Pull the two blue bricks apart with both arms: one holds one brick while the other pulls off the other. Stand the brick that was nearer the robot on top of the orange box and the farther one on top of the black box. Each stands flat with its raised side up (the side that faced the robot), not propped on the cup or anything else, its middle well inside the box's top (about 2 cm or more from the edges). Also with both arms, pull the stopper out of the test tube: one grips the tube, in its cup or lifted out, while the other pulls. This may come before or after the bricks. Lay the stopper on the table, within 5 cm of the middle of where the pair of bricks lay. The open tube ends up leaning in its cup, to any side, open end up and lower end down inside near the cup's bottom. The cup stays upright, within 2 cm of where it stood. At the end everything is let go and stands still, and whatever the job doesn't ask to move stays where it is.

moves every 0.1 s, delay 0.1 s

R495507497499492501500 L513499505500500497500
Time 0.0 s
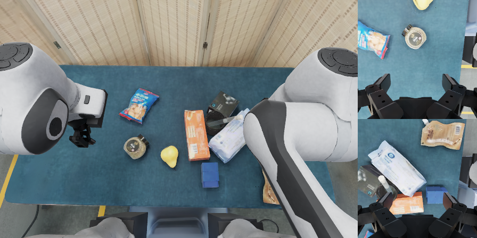C568 R559646295499600500497500400085e555562177 L433645301499600501495501400085e430561182

R490514494499484501500 L526498510500499495500
R485521492498477502500 L539497515500499492500
R482527490498474503500 L547497519499498491500
R482529490498473503500 L549498521498498491500
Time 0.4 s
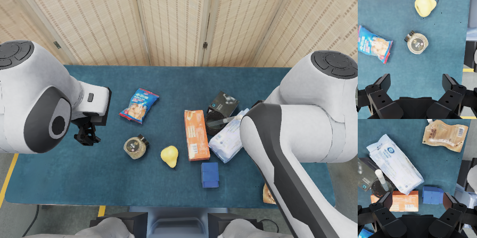C568 R555649293498600498514498401085e557562177 L441643303505600503495503400085e429560183

R482530491498472503500 L549499522497498491500
R482530491498472503500 L549499523497498491500
R483530491498471503500 L548499523497498491500
R483530491498471503500 L548499523498497490500
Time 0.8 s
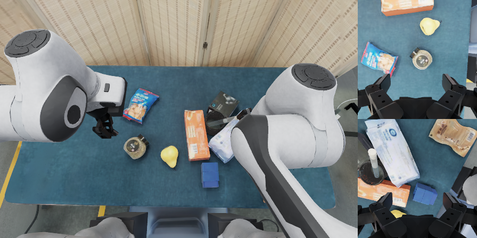C568 R550656291496600495540497409085e561561178 L454642308513599503496503400085e428558189

R484530491498471502500 L549499523498497490500
R484530492498472502500 L549499523498497490500
R484530492498472502500 L549499522497498491500
R485530492498471502500 L549499522497498491500
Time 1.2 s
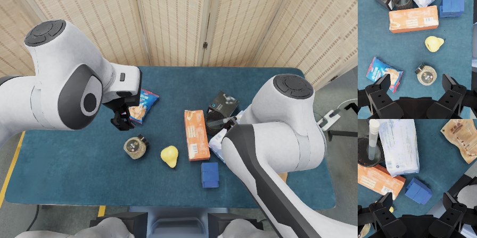C568 R544663288495600491564496423085e564560181 L467641313522598503498503400085e428556196

R485530492498471502500 L549499523497498491500
R485530491498471502500 L550499523497497490500
R485530491498471502500 L550499523497497490500
R485530491498471502500 L550499523498497490500
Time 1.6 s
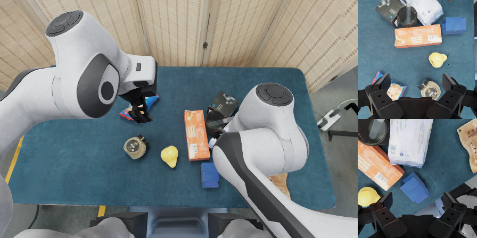C568 R539670285496599488582497443085e566559186 L480640318531595502499503400085e429554203

R485530491498471502500 L549499523498498491500
R485531492498471502500 L550499523498498491500
R485532492498471502500 L550498523497498491500
R485536491498471502500 L550498523497498490500
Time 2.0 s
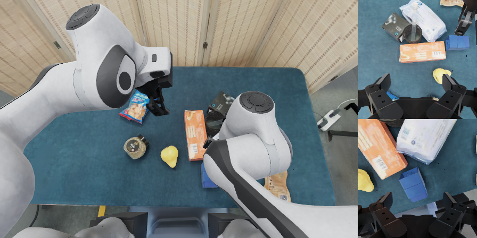C568 R534677283497599485595498468085e567557192 L493639323538592502500503400085e431553211

R487538492498473501500 L548499523497498491500
R491532493498479501500 L537501519498498493500
R495531496499485500500 L530501516498498494500
R498529498499489500500 L524501513498498495500
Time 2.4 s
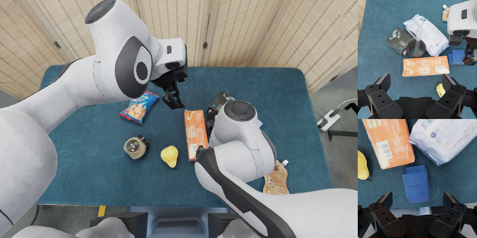C568 R530686280499599483599500489085e566555200 L503638327545589502501502400085e433553217

R499528499500492500500 L521500511498498496500
R499526498499493500500 L519500509498498496500
R499523498499494500500 L518501508498498496500
R499520498499495500500 L516502508498498497500
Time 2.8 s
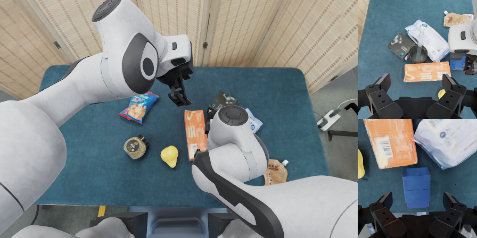C568 R529692280500599483600499495085e564554206 L507637329547588502502501400085e434553220

R499517498500496501500 L515502507499498497500
R499516498500496501500 L514502507499499497500
R499516498500496501500 L514502507499499497500
R499515497499497501500 L514501506498499497500
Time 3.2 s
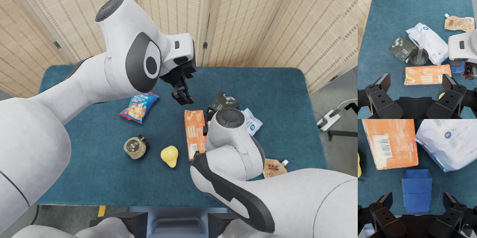C568 R529695280500599483600499498085e562553210 L509637330548587502502501400085e435553221

R499512497 L512502506
R499510498 L510502505
R499507498 L509502504
R499506499 L508502504
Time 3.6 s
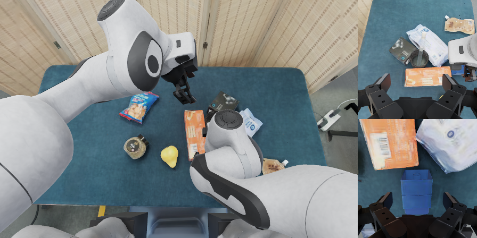C568 R529697280501599483600499499085e561553212 L510637330549587502502501400085e435553222

R498505499 L508502504
R498505499 L507502503
R498505498 L505502503
R499504498 L503501502
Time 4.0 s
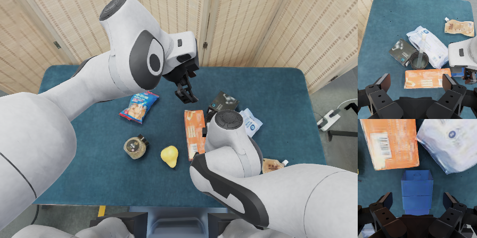C568 R529698280500598483600500499085e561553213 L512638331550586501503499400085e436553223

R500502499
hold
hold
hold
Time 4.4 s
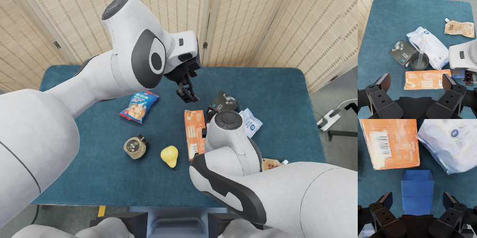C568 R529698280500598483600500500085e560553214 L512637332551586501503499400085e436553224

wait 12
L499500498
L499501498
L499501498
L499502499
L499501499
hold
hold
hold
R500511500
R500523501
R500531501
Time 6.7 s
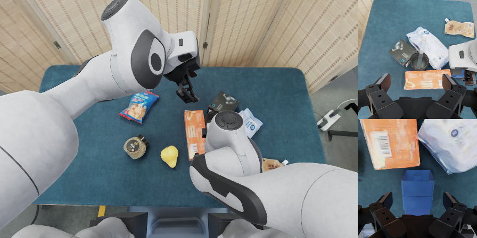C568 R529699280499599483600501499085e559553215 L512638331550586501503499400085e436553224

R500538501
R500533502
R500527503
R500518504
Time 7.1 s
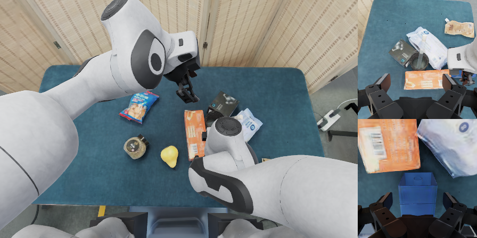C568 R529707278499598483600501499085e556553222 L512638331550586501503499400085e436553224

R499511506
R498507507
R498505508
R498504507500499499460
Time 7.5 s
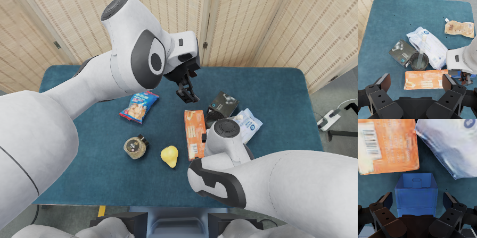C568 R529708278499598482600501499085e554554225 L512637331550586501503499400085e436553224

R498505507500499499460
R499505505500499499460
R499505504500499499460
R500503502500500499460
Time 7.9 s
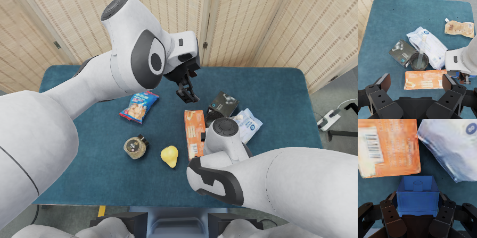C568 R528709280500599483600500499061e553554226 L512637331550586501503499400085e436553224

R500500500500500500460
R500500500500500500460
R501500500500500500460
hold
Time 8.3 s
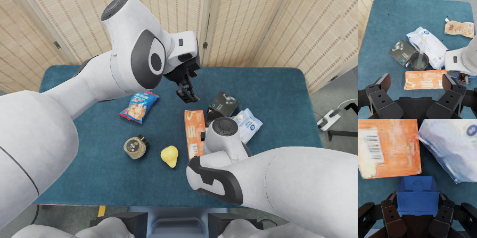C568 R529709280499599483600500499060e554554224 L512637331550586501503499400085e436553224

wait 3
R500478500498503502490
R500455499496507504490
R500434500493511506490
R499418501492515508490
R500420505492518510490
R501429508490521511490
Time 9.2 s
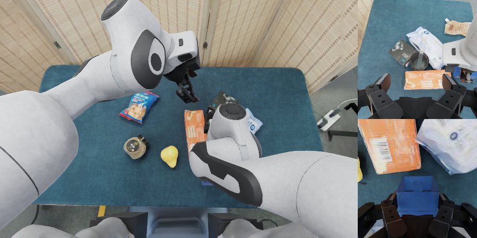C568 R528690283489596475599508487060e562553214 L512637331550586501503499400085e436553224

R502445511489522511490
R503458514487522510490
R503470517486522510490
R502476519485522510490
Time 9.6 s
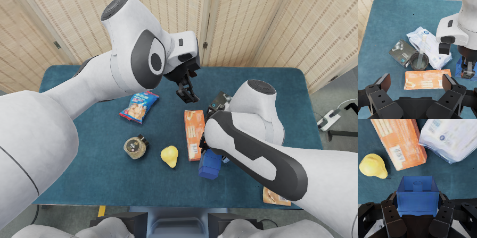C568 R527678288472592471593518468060e566554210 L512637331550586501503499400085e436553224

R502481522484521509490
R502484524483521509490
R502485525483520509490
R501486526483520510490
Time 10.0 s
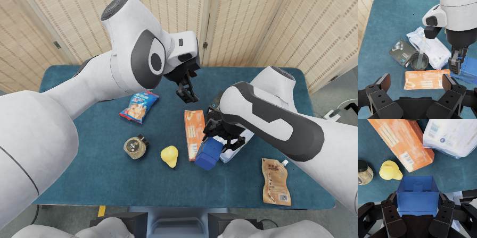C568 R527674296455584468581524447060e564554217 L512637331550586501503499400085e436553224

R501485526483520510490
R501485526483520511490
R501484526483520511490
R500483525483520511490
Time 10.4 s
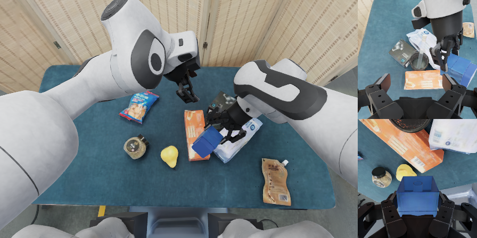C568 R528672305440574470566525429060e561554227 L512637331550586501503499400085e436553224

R500482525483519512490
R499481525483519512490
R499480526483519513490
R499480526483519513490
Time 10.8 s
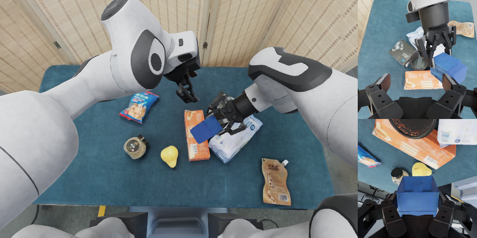C568 R528669314426562475547522414060e558556236 L512637331550586501503499400085e436553224

R499480526483519513490
R499480525483519514490
R499482516486513511490
R499482514487511510490
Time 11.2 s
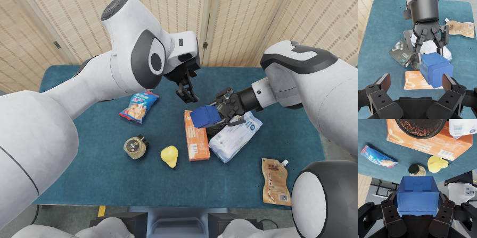C568 R528667323415551485527516405060e557558243 L512637331550586501503499400085e436553224

R498482513488511510490
R497480513488511510490
R498482508490507509490
R499482505491506508490
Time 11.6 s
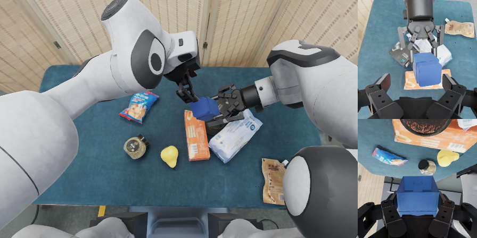C568 R528666328411545491515510402060e556559246 L512637331550586501503499400085e436553224

R498482504491505508490
R498482505492506508490
R498482505492506508490
R498482505492506508490
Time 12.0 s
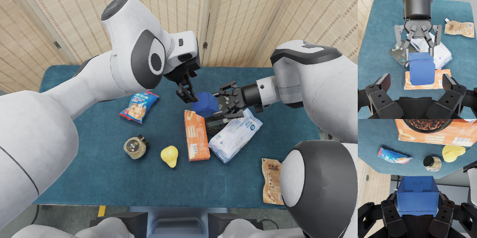C568 R528665331409541495508507401060e556560248 L512637331550586501503499400085e436553224

R498482504492505508490
R498482501493503507490
R498483499494501506490
R498484497495500506490
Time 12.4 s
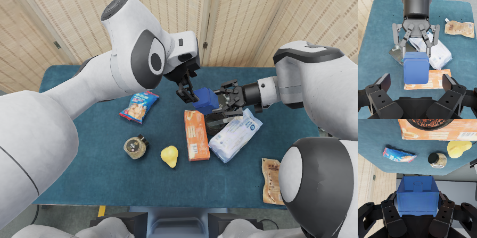C568 R528664333408539499503504400060e556561249 L512637331550586501503499400085e436553224

R498484496495500506490
R498485495496499505490
R498485495496499505490
R498487496497499504490
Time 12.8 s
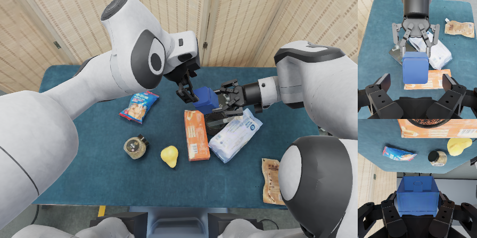C568 R528663332407536498503502400060e556561249 L512637331550586501503499400085e436553224

R498491497498499502490
R498495498
R498497498
R498498497
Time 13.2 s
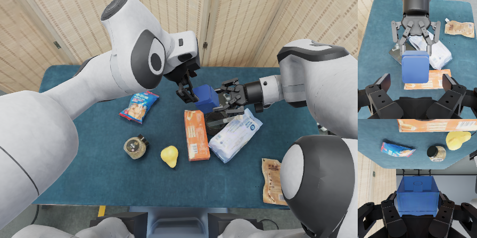C568 R528660332406534497503500400060e557561249 L512637331550586501503499400085e436553224

R500499497
R501499497
R501499498
R501499498
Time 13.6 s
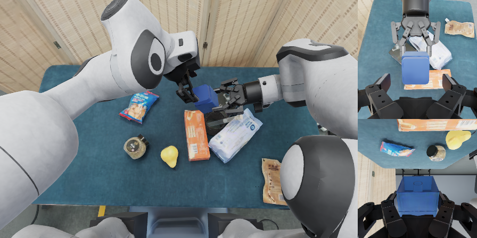C568 R527660332406534497504500400060e557561249 L512638331550586501503499400085e436553224

R501500498
R500501498
R500501498
R499502499
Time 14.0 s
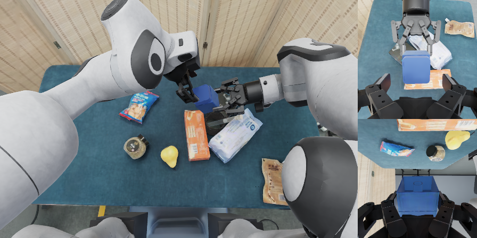C568 R528660332406535496504500400060e557560248 L512638331550586501503499400085e436553224

hold
hold
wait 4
L507513500
L514527500501499500500
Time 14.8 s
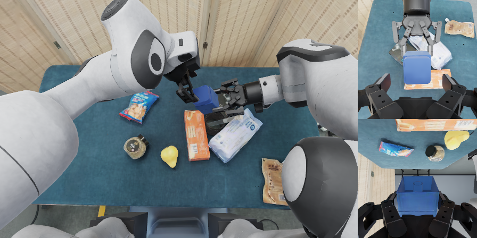C568 R528660331406534496504500400060e557560248 L512638331550586501503499400085e436554225

L515528500
L521535498
L523534498
L520526498
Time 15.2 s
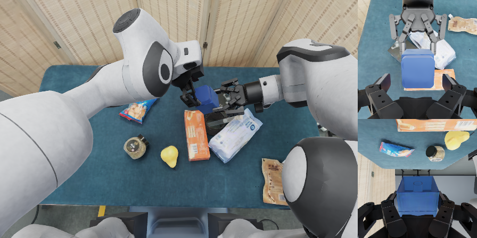C568 R528660332406535496504500400060e557560248 L515648332548588502504500400085e438554228

L518520499500499497500
L515515499501499497500
L512508499501499496500
L509504498501500496500
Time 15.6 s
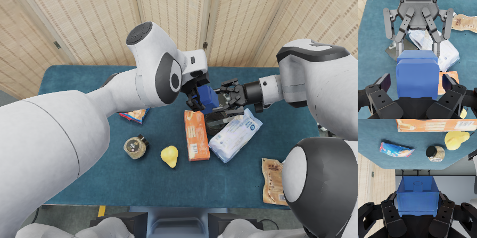C568 R528660332406535496504500400060e557560248 L519654332548588503505501400085e440555231

L507500498500500497500
L506499498500500497500
L506498498500500497500
L506498498500500497500
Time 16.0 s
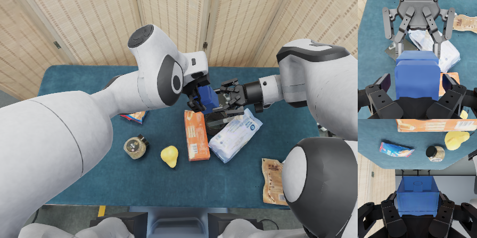C568 R528660332406535496504500400060e557560248 L519654332549587503506500400085e440555232

L505499498501501497460
L504499498501501498460
L502500498500501499460
L500500499500500500460
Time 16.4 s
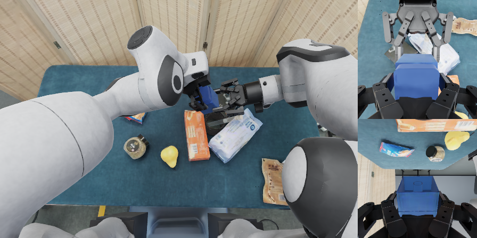C568 R528660332406535496504500400060e557560248 L521654331551586503505501400062e440555232

L499500500500500500460
L499500500500500500460
L499500499500500500460
L499500499500500500460
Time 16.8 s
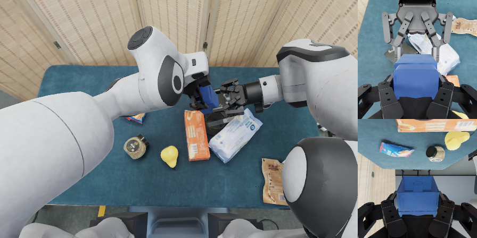C568 R528660332406535496504500400060e557560248 L521654331551586503505501400060e440555232

hold
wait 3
R500499500500500501522
R500499500500500501522
R500499500500500501522
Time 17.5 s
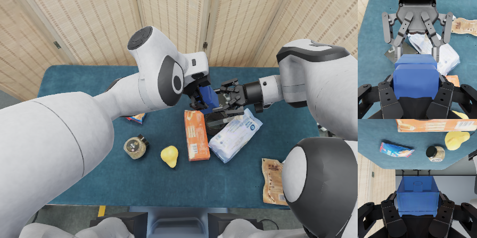C568 R527660332406534497503500400067e557560248 L521654331551586503505501400060e440555232

R501500499500500500515
R501501498500499500506 L500497501
R501501498 L501497502
R501501498 L501497502
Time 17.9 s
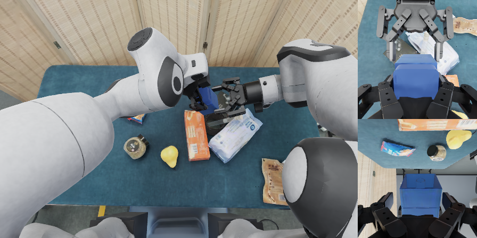C568 R527660332406534497503500400082e557560248 L520655331551586503505500400060e440555232

R501501498 L501497502
R501501498 L501498501
R501501498
R501501498
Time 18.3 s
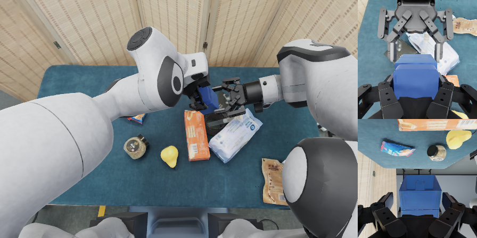C568 R527660332406534497503500400082e557560248 L520654331551586503505501400060e440555231

R501501498
R502501498500500496500 L503497501499500508490
R502501498500500492500 L504494501499500515490
R503501499500500489500 L507492502498500522490
R502500501500501486500 L510491502497500525490
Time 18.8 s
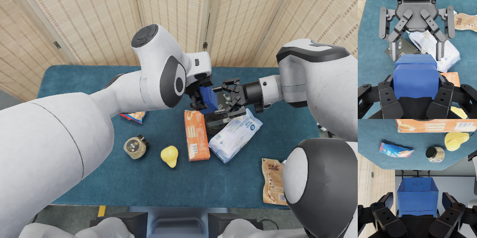C568 R528661331407538496505501400082e557560247 L521653331542591504504502400060e441555231

R501499502499502489500 L508495503497499519490
R501498502499502490500 L507499506497498518490
R501500501499503490500 L504502507496498519490
R502501501499503490500 L503503508496498519490
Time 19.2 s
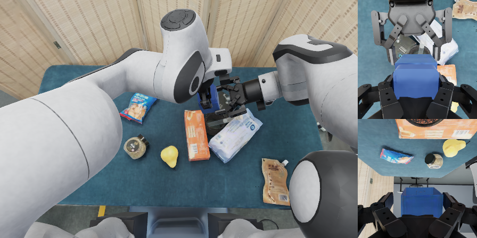C568 R528661331411546495506501400082e557558243 L523650330525597502502502400060e443556233

R501501501499503489500 L506501508497498519490
R501501501499503489500 L507501509498498520490
R501500502499503489500 L506501508498498520490
R500500502499503492500 L505502509498498515490
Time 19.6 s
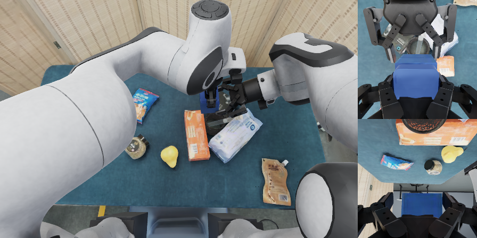C568 R529661331415553495506501400082e558557240 L525649329509600501501501400060e446557238

R500499502499503494500 L503503509499498510490
R500500502499503496500 L499503510499497507490
R500501502499503496500 L496503509500497505490
R500501503499503497500 L495502508500497505490
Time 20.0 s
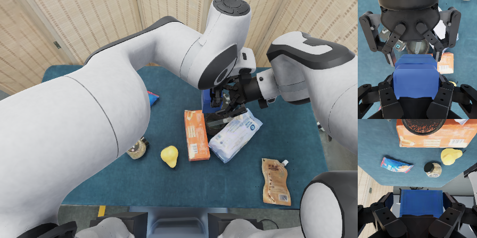C568 R529661331417556496506501400082e558557238 L527649330504600500501500400060e448559241

R500500502499503497500 L495502507500498505490
L496502506500498504490
L498502504
L500502502
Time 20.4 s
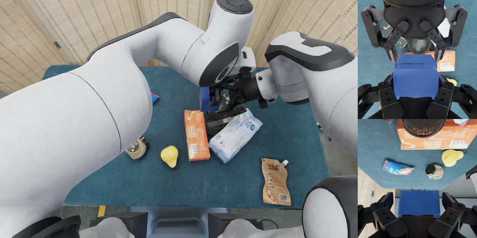C568 R529661332418558497503500400082e558556237 L525649332500600500503500400060e449559242

hold
hold
hold
hold
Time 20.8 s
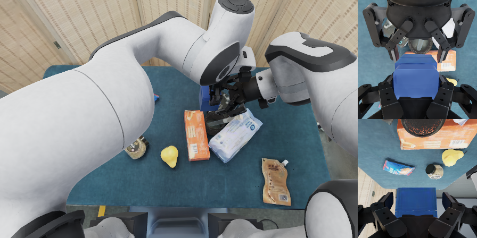C568 R529661331418558498503500400082e558556237 L526649332500600500504500400060e449560243

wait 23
R500501501
R500503502
R500503502
R499503502
R499501501
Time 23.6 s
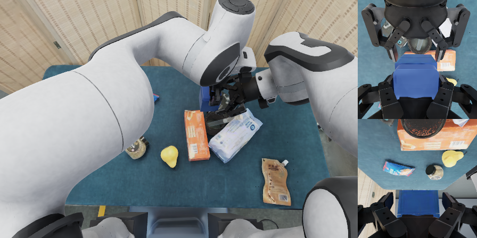C568 R529662332419558497503499400082e558556238 L525649331500600500503500400060e449559242

hold
R499499500501500501460
R499499500501500501460
R499499500501500501460
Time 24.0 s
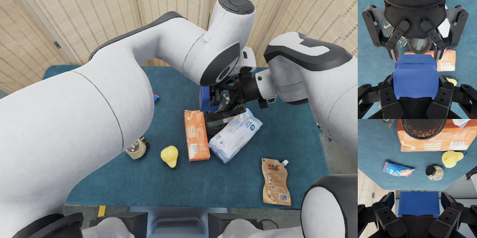C568 R529662332419558497503500400069e558556238 L525649331500600500503500400060e449559242

R499499500500500501460
R499499501500500501460
R499499500500500501460
R499499500500500501460
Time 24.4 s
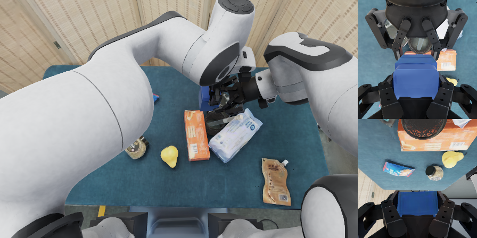C568 R529662332419558497503500400060e558556238 L525649332500600500504500400060e449559242

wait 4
R499502500 L501488499
R499505500 L501476499
R499508500 L501466499
R500512500 L502458499
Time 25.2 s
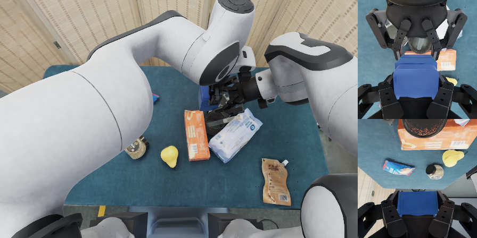C568 R529661332417556497504501400060e558557238 L524648332499600500504500400060e448559242

R502515501 L503457500
R502514501 L503463500
R511511509500499498490 L495478487
R521508517500498497490 L488490474
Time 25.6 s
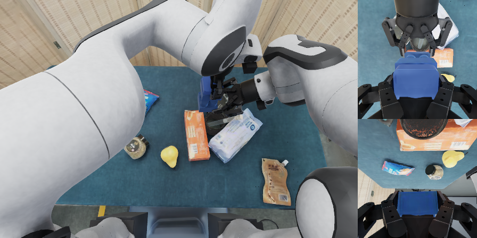C568 R529665332417556497504500400060e557558241 L524637331500600502504502400060e447558238

R528506523500497497490 L482497464
R534506527500496497490 L480512462
R538508528499495497490 L479524464500501501490
R535509524498494496490 L483528472
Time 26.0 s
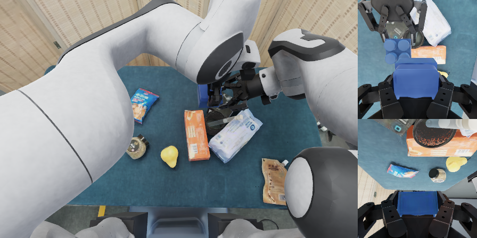C568 R536665339418557497505502400060e556560248 L520638322499600500504500400060e444556233

R535510523498493496490 L489538482
R534511523498493496490 L494543491
R534510522498493495490 L498546496
R533517521498493495490 L500548499
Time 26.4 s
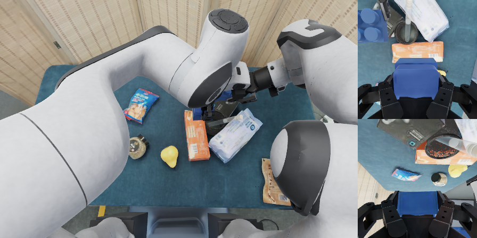C568 R545667347419558495508502400060e556566258 L517649317498600500503501400060e443555229

R531522519498494495490 L501550501
R528527517498494496490 L503550503
R521533511497495496490 L503551504
R514538507497495497490 L504552505
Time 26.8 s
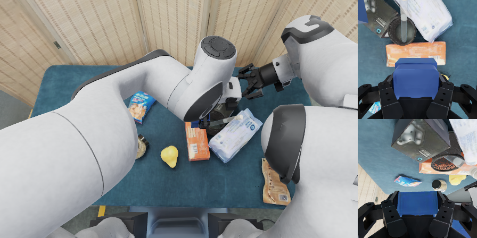C568 R553675352421560492512502401060e557573267 L517665316499600500503500400060e445556233

R509539504498496498490 L503550506
R505539503498497499490 L503551507
R503538503 L503552507
R503537504 L503551507
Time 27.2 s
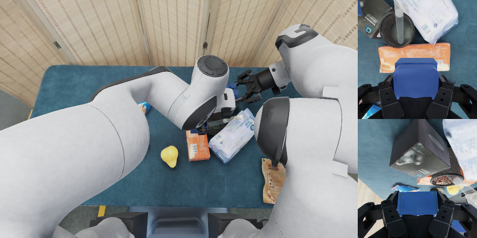C568 R554686352421560488515500401060e558579273 L517678316500600499503499400060e447558238

R504529505 L503549507
R504521506 L503543507
R505514506501500497490 L503537507
R504509506501500496490 L503531508
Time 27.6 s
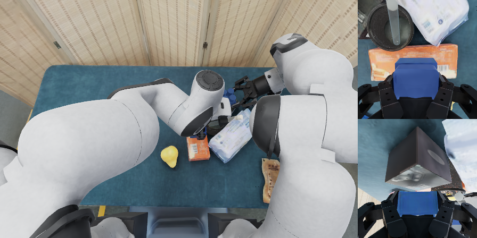C568 R554694351420559487515499401060e558583277 L517690315500600499503499400060e450560245

R504506506501501496490 L502525508
R504505506501501497490 L502521508
R504504505501501497490 L501516508
R504504505501501497490 L501514508
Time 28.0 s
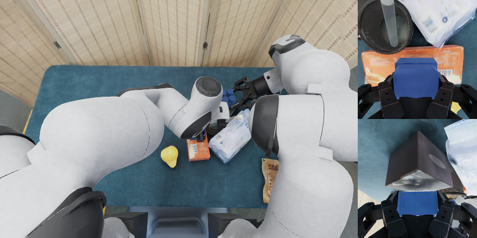C568 R554695352420559487515500401060e558584278 L517696316500600499503499400060e452562248

R504505505501501497490 L501514507
R503506505501501497490 L502514507
R503506504501500497490 L502515507
R503506504 L502515507
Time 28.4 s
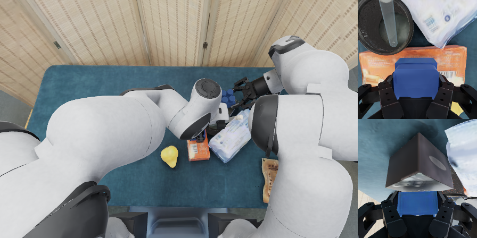C568 R554696352420559488515500401060e558584278 L517698316500600499503499400060e453563250

R504504504500500497490 L501512507
R504503505500501497490 L501510507
R504502505500501497490 L501507507
R504501505500501497490 L501506507
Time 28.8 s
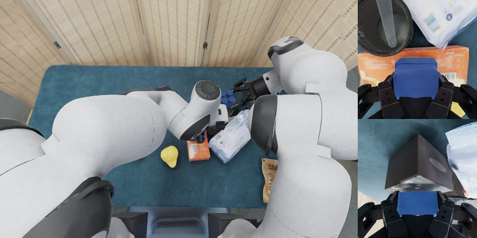C568 R554697352420559488515500401060e558585279 L517700316500600499503499400060e453564251

R503501504 L502505507
R502500502 L502505507
L502505506
L502504505
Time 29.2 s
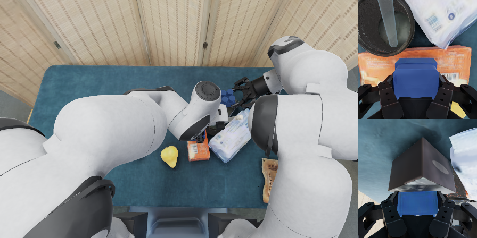C568 R555698353421561489515501401060e558585279 L517701316499600500503500400060e454564251

R501500498 L502503504
R501500498 L502501503
R501499498 L502499503
L501499502
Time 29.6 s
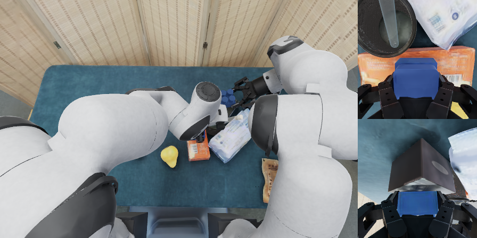C568 R555698353422561488515499401060e558585279 L517701317499600501503501400060e454565252

hold
hold
hold
hold
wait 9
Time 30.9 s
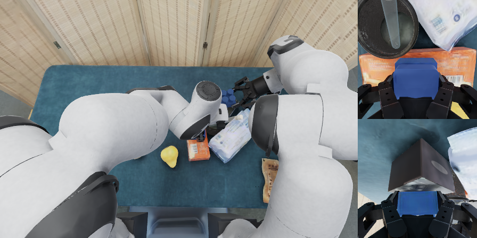C568 R555697353422561488515500401060e558585279 L517701318499600501503501400060e454565252

hold
R499500499500500500520 L500499499500500500520
R499500499500500500520 L500499499500500500520
R499500499500500500520 L500499499500500500520
R500500499500500500513 L500499499500500500513
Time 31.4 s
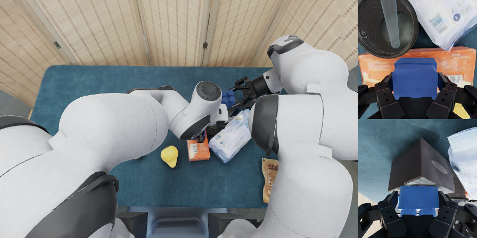C568 R555697353422561488515500401076e558585279 L517701318499600501503501400077e454565252

hold
hold
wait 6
R510490502 L500479500
R520480503 L500459500
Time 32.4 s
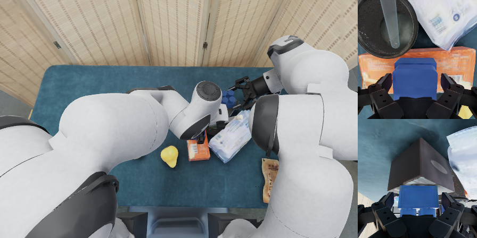C568 R555697353422561488515499401080e559584278 L517701317499600501503501400080e453564251

R528470501500501501500 L506444502499501495500
R532463498500503502500 L513437504499503489500
R527464485500506505500 L521450506498506482500
R520468474500508507500 L524467509497507478500
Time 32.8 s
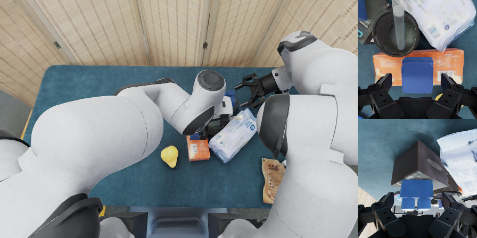C568 R564689353422562491512501401080e562580275 L521685319506600501502501400080e450561245

R512473462499510508485 L526485511497508475481
R506476455499512509485 L529495514497509474481
R503476452500513510489 L531500517498509473485
R502475453501514510500 L533502519499509473495
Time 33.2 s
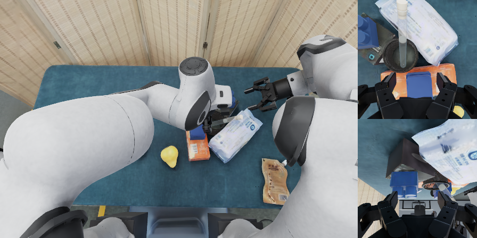C568 R569683341418557498501499400065e565573267 L528679320529596495494496400061e448560244

R503475455503514510500 L536502521499508472500
R503475457504515510500 L537502523499508472500
R495481464504515509500 L541508522500507473500
R488488472505513508500 L542514521500506476500
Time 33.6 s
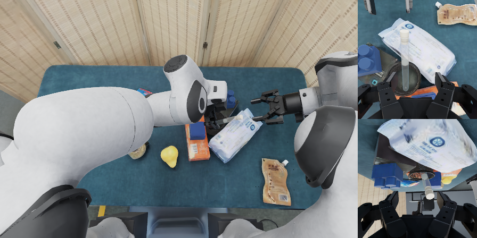C568 R570677327413549508489496401065e567566256 L538678322552585489484497401062e448562250

R485494482505511506500 L537516518500504481500
R483500493504507503479 L532520515500502487483
R485503501504505501479 L525520513501500492483
R486505507504503500483 L521519512502499495487
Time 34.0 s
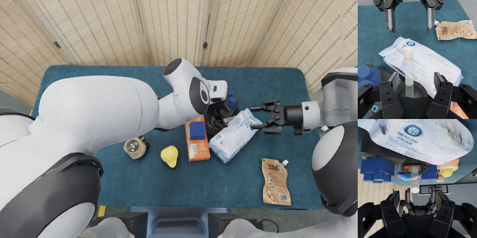C568 R566676321412545515482496402053e567562249 L547682323562577484479497402049e449567258

R487505509504502500492 L518517511502499496500
R490506510504502500500 L515515510502498496500
R492505510504502499500 L513514510502498497500
R494505509504502499500 L512514510502498497500
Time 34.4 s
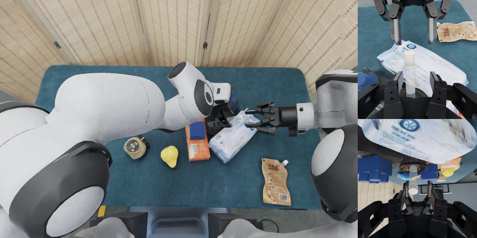C568 R562677322412544515481496402044e567561248 L550686323562576484478497402045e450570262

R494505509504501499500 L511513509502498497500
R494504509504501500500 L511513509502498497500
R495504509504502500500 L510512510503498497500
R497503509504502500500 L508510510503498497500
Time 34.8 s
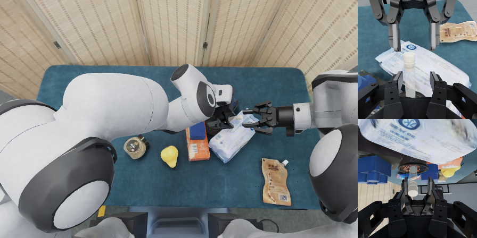C568 R560678322412544515482497402044e566561249 L552688323563576484478497403045e451571263

R499503508504502499500 L506508510502498497500
R500503508504502499500 L505506510502498498500
R500502508504502499500 L504505510502498498500
R500501508504502500500 L504505510502498498500
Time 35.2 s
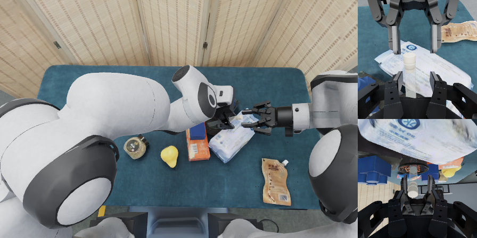C568 R560678322412545516481497402044e566561249 L553688323563576484478498402045e452572264

R500501507 L503505508502498498500
R501501504 L503505505
R502502502 L502503503
R502502501
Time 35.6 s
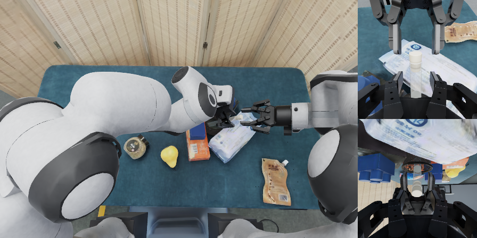C568 R559678324412544518480500402044e566561249 L554690325564575486480500402045e452573266

R502502500
R501502500 L500497500
R501502500 L499498499
R500502500 L499499499
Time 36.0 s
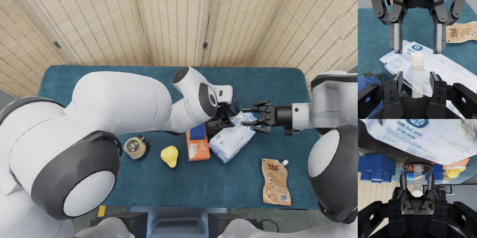C568 R560678324412544519479500402044e566561249 L554690326565575487480500402045e452574266

L498499499
L498499499
L498499499
L498499499
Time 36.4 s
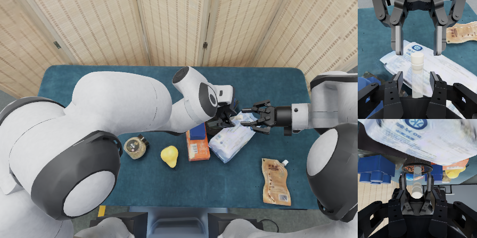C568 R560679324412544519479500402044e566561249 L554690326565575487480500402045e452573266

L498499499
L498499499
L498499499
L498499499
L498499499
L498499499
L498499499
L498500498
L498500498
L498501498
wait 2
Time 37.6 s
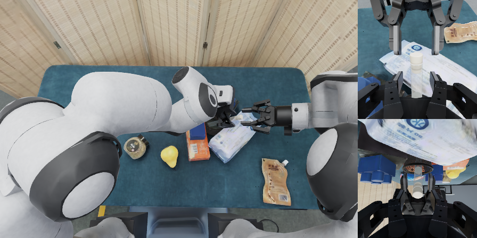C568 R560679324412544519479500402044e566562249 L554690325565575487480500402045e452573266

hold
hold
hold
R500500500499499500460 L500500501500500500460
R500500500499499500460 L501500500500500500460
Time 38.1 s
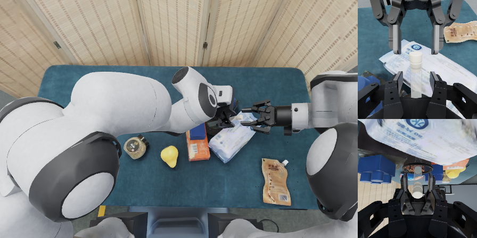C568 R560679324412544518480500402041e566562249 L554690325564575487480500402042e452573266

R501500500499500500460 L501500500500500500460
R501500499499500500468 L501500500500500500468
R500500499499500500477 L501500500500500500478
R500500499500500500483 L501500500500500500483
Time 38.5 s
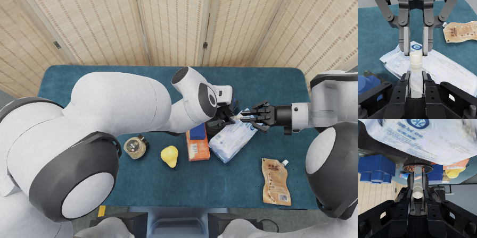C568 R560679324412544518480500402017e566562250 L553690326564575487480500402017e452573266

R500500499500500500483 L501500500500500500483
R500500499500500500483 L501500500500500500483
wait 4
R504494498 L500499500
R507488498 L500498500
R512481497 L500497500
R516477497 L500497500
R518474497 L499498501
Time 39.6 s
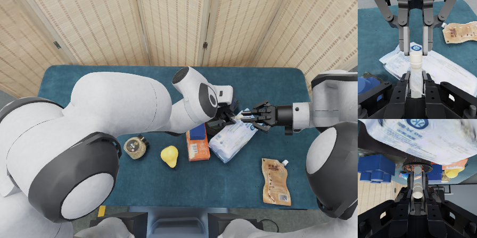C568 R561677324412544517481500402017e566562249 L554689325565575487480500402017e452573265

R515477498 L497501502
R515477498 L494504503
R514478498 L492506503
R514479498 L492506503
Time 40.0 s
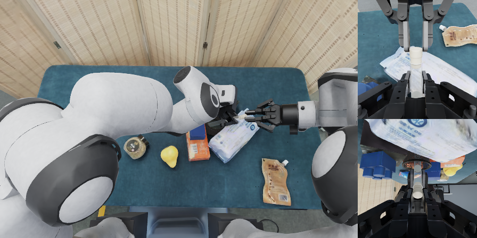C568 R563674323412544517481500402017e567561247 L556688325565575487480500402017e452572265

R513479498 L492506503
R511482498 L496503502
R508483497
R505486497 L503499499
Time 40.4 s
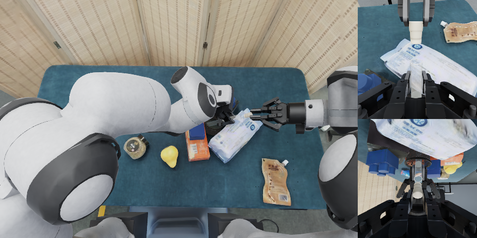C568 R567670323412544518480500402017e567560245 L553689326564575487481500402017e452572265

R503489498 L504499499
R501491498 L503499499
R500492498 L503499499
R500492498 L503499499
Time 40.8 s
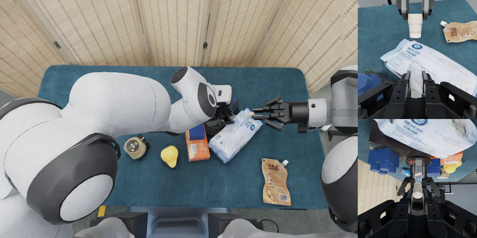C568 R568669323412544518480500402017e568560244 L553689326564575487481500402017e452572265

R500492498 L503499499
R500493498 L503499500
R500495499
R500497499
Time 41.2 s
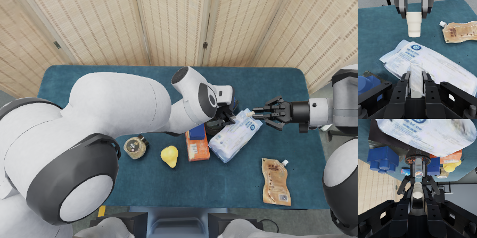C568 R568668323412544518480500402017e568559243 L553689325564575487480500402017e452572265

hold
R499502499
R499502499
R498502499
R499502499
R499502499
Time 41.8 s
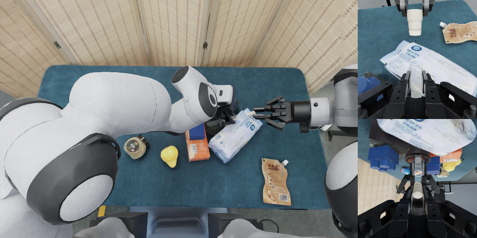C568 R568667322412544518480500402017e568559242 L554689325565575487480500402017e452573265

hold
hold
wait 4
R494502487501494494490 L500501500
R489504473502488489490 L500503500
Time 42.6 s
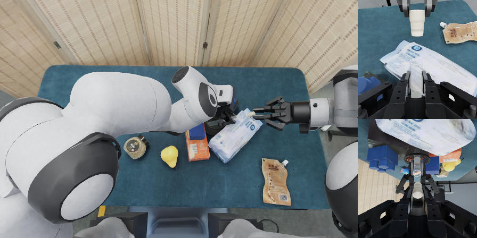C568 R568668321412544517481499402017e568558241 L554689325565575487480500402017e452573265

R482506462504483485490 L500503500
R478505458506482483490 L500502500
R481503470506487487490
R479503470507487487490 L500501500500500500533
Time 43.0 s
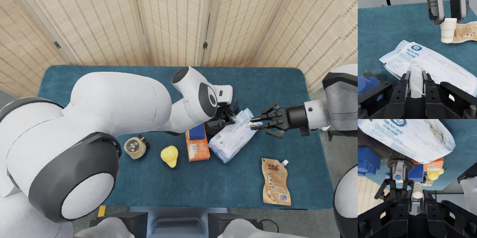C568 R563670310417556502499501400017e567556233 L554689325565575486480500402017e452573266

R478506467507486486490 L500501500500500500533
R482506473506488488490 L500501500500500500532
R478507471506487488490 L500501501500500500523
R476509469506486487490 L500500501500500500513
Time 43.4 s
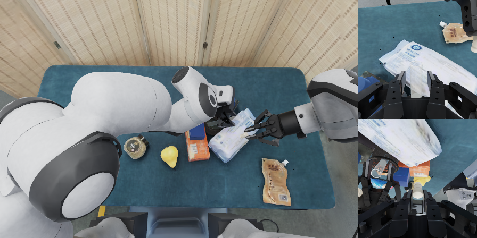C568 R558671302424564493513505401017e566554223 L554690325565575486480499402046e452573266

R480509474505489488490
R475510473505488488490
R473510472505488487490
R475509475505489488490
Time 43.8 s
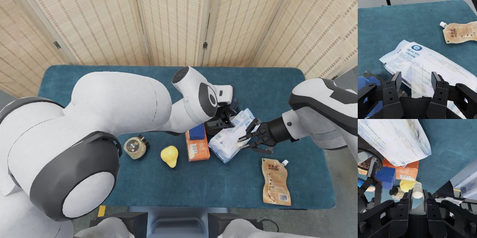C568 R552674293433573485528506404017e565553213 L554690326565575486480499402050e452573266

R472510474505489487490 L494495501
R470512473505488487490 L490489502
R472511475505490488490 L488487502
R470514474505489487490 L482479502
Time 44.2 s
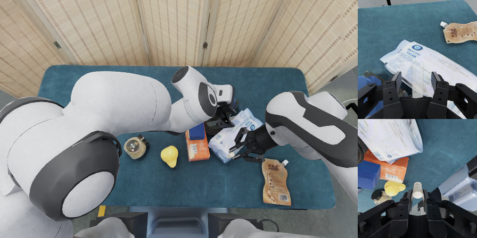C568 R544678285444580478542505409017e563554205 L553689326565575487480500402050e451573265

R470517473505489487490 L477474501
R471518475505489488490 L475472499
R474526477505490489490 L471471498
R478532481505491490490 L469471495
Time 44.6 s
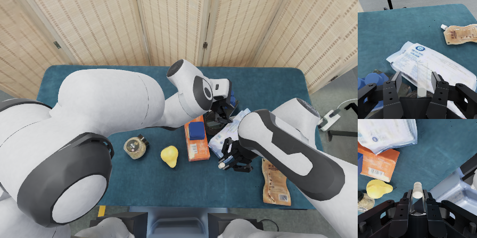C568 R535683277456586474553502415017e562554200 L550683329566574487480500402050e449570263

R480539483504492490490 L468472494
R485544488503495493490 L469474493
R488549494502497495490 L471477493
R492553498 L473479492
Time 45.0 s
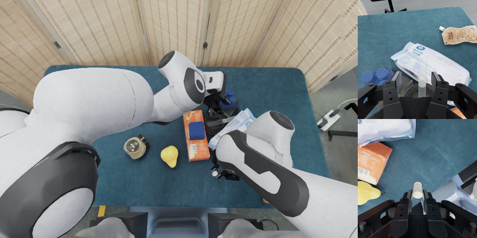C568 R530694271465590475559501419017e561554203 L544675331566574487480500402050e446566259

R496542501 L479485491
R499537503 L484491490
R500533506 L487495490
R499527509 L489498490
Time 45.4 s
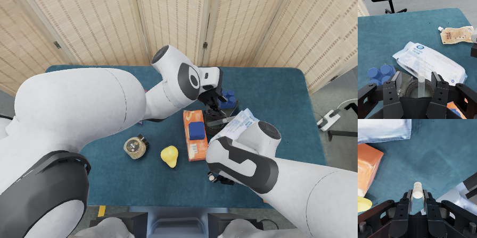C568 R530704269466590474560499420017e558553216 L541672331566574487480500402050e445564256

R499525509 L490499491
R500520509 L490498491
R500517509 L491497493
R500513509 L493497495
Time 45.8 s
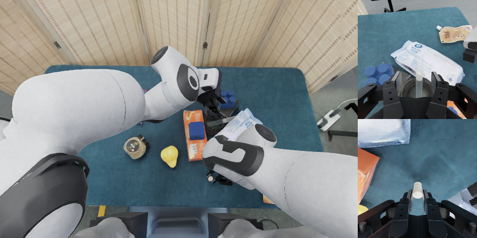C568 R529709270466590474560499420017e555553224 L539673329565575486480499402050e445564254

R500510509 L496497497
R500507509 L499499499
R500506508
R500505508502500500533 L502501501
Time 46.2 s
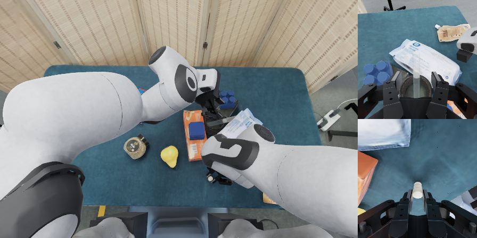C568 R529710270466590473560499420017e554554227 L538671328564576486480500402050e444562252

R500505508502500500533 L502502501
R500505506501500500532 L502501501
R500504504500500499523 L502501501
R500503502500500499515 L502501501
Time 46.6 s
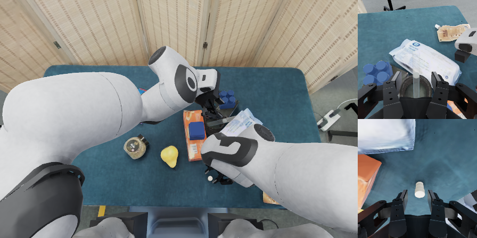C568 R529711272466591475560500420044e553554228 L538672328564576486480500402050e444562252

R500501501500500500506 L502501502
L502501502
L502501502
L502501502
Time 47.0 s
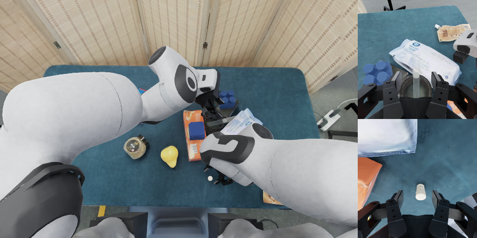C568 R530712272467591474560500420050e553554230 L538672328564576486480499402050e444562252

R499498499 L502501502
R499498499 L502501502
R499498499 L502500502
R499498499 L502499502
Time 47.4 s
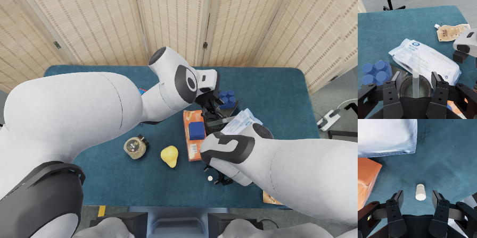C568 R530712272467591474560500420050e553554230 L538672328564575486480499402050e444563253

R501488501 L502499502
R503477502 L502499502
R506463504
R508454504
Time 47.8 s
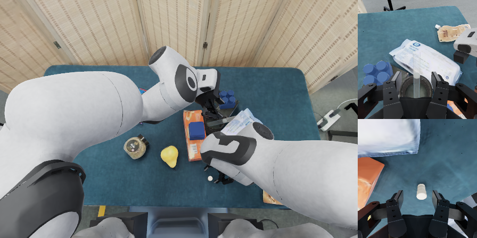C568 R530709273467591474562500421050e555554225 L538672329564575486480499402050e444563253

R509452503
R509455501
R509462498
R508469496e505503455
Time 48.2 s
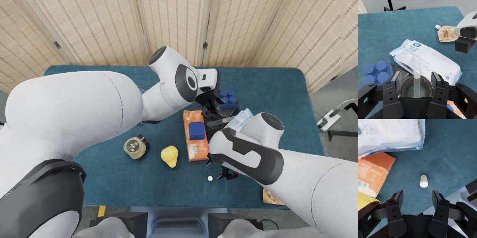C568 R531697276465590475561502421050e560553213 L538672329564575486480499402050e444563253

R508476495498502498500e501503464
R508481494498501497500
R508485494498501496500
R508486495498501496500
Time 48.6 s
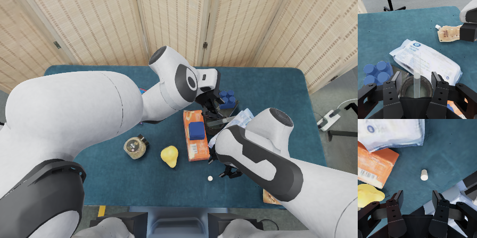C568 R532691276464590476561504421050e561554204 L538672329564575486480499402050e444563253

R508487495497501496500
R508487496497501497500
R508488496497501497500
R508490497498501496500
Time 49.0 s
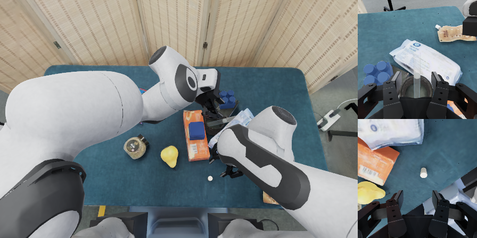C568 R532689276464590476561504421050e562554201 L538672329564575486480499402050e444563253

R508493496498502496500
R507495496497502496500
R507496495497501496500
R507497494497501496500
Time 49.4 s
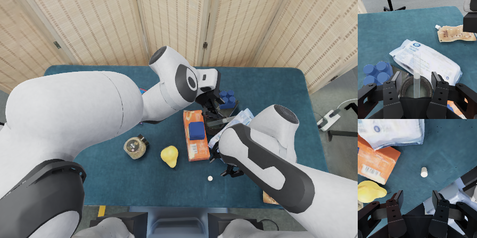C568 R533687277463590477561504421050e562554200 L538672329564575486480499402050e444563253

R507497495497501496500
R505497496498501497500
R503498498
R502499499
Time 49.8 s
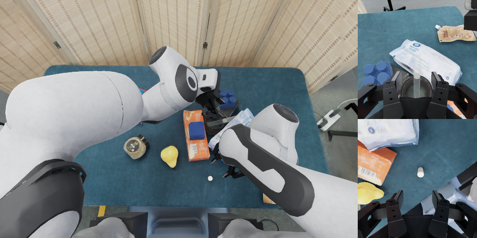C568 R534687275466591475560500420050e561555199 L538672329564575486480499402050e444563253

R501500500
R500500500
hold
hold
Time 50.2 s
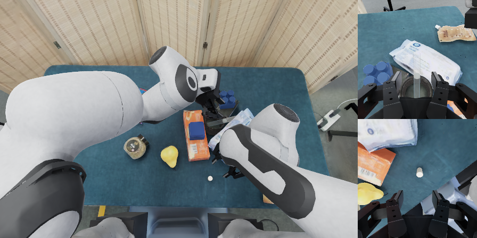C568 R534687275466591475560500420050e561555198 L538672329564575486480499402050e444563253

hold
hold
hold
hold
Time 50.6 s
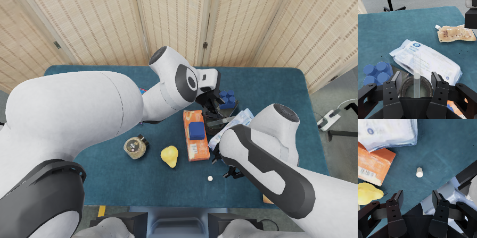C568 R534687275466591475560500420050e561555198 L539672329565575486480499402050e444563253

hold
hold
hold
hold
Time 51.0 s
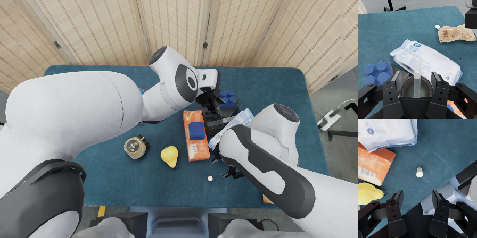C568 R534687275466591475560500420050e561555198 L538672329565575486480499402050e444563253

hold
hold
hold
hold
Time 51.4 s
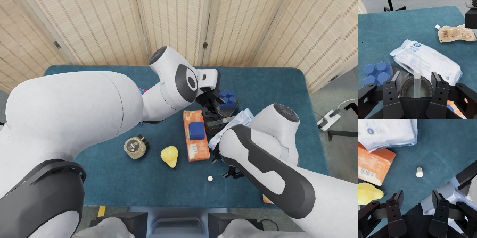C568 R534687275466591475560500420050e561555198 L538672329565575486480499402050e444563253

done
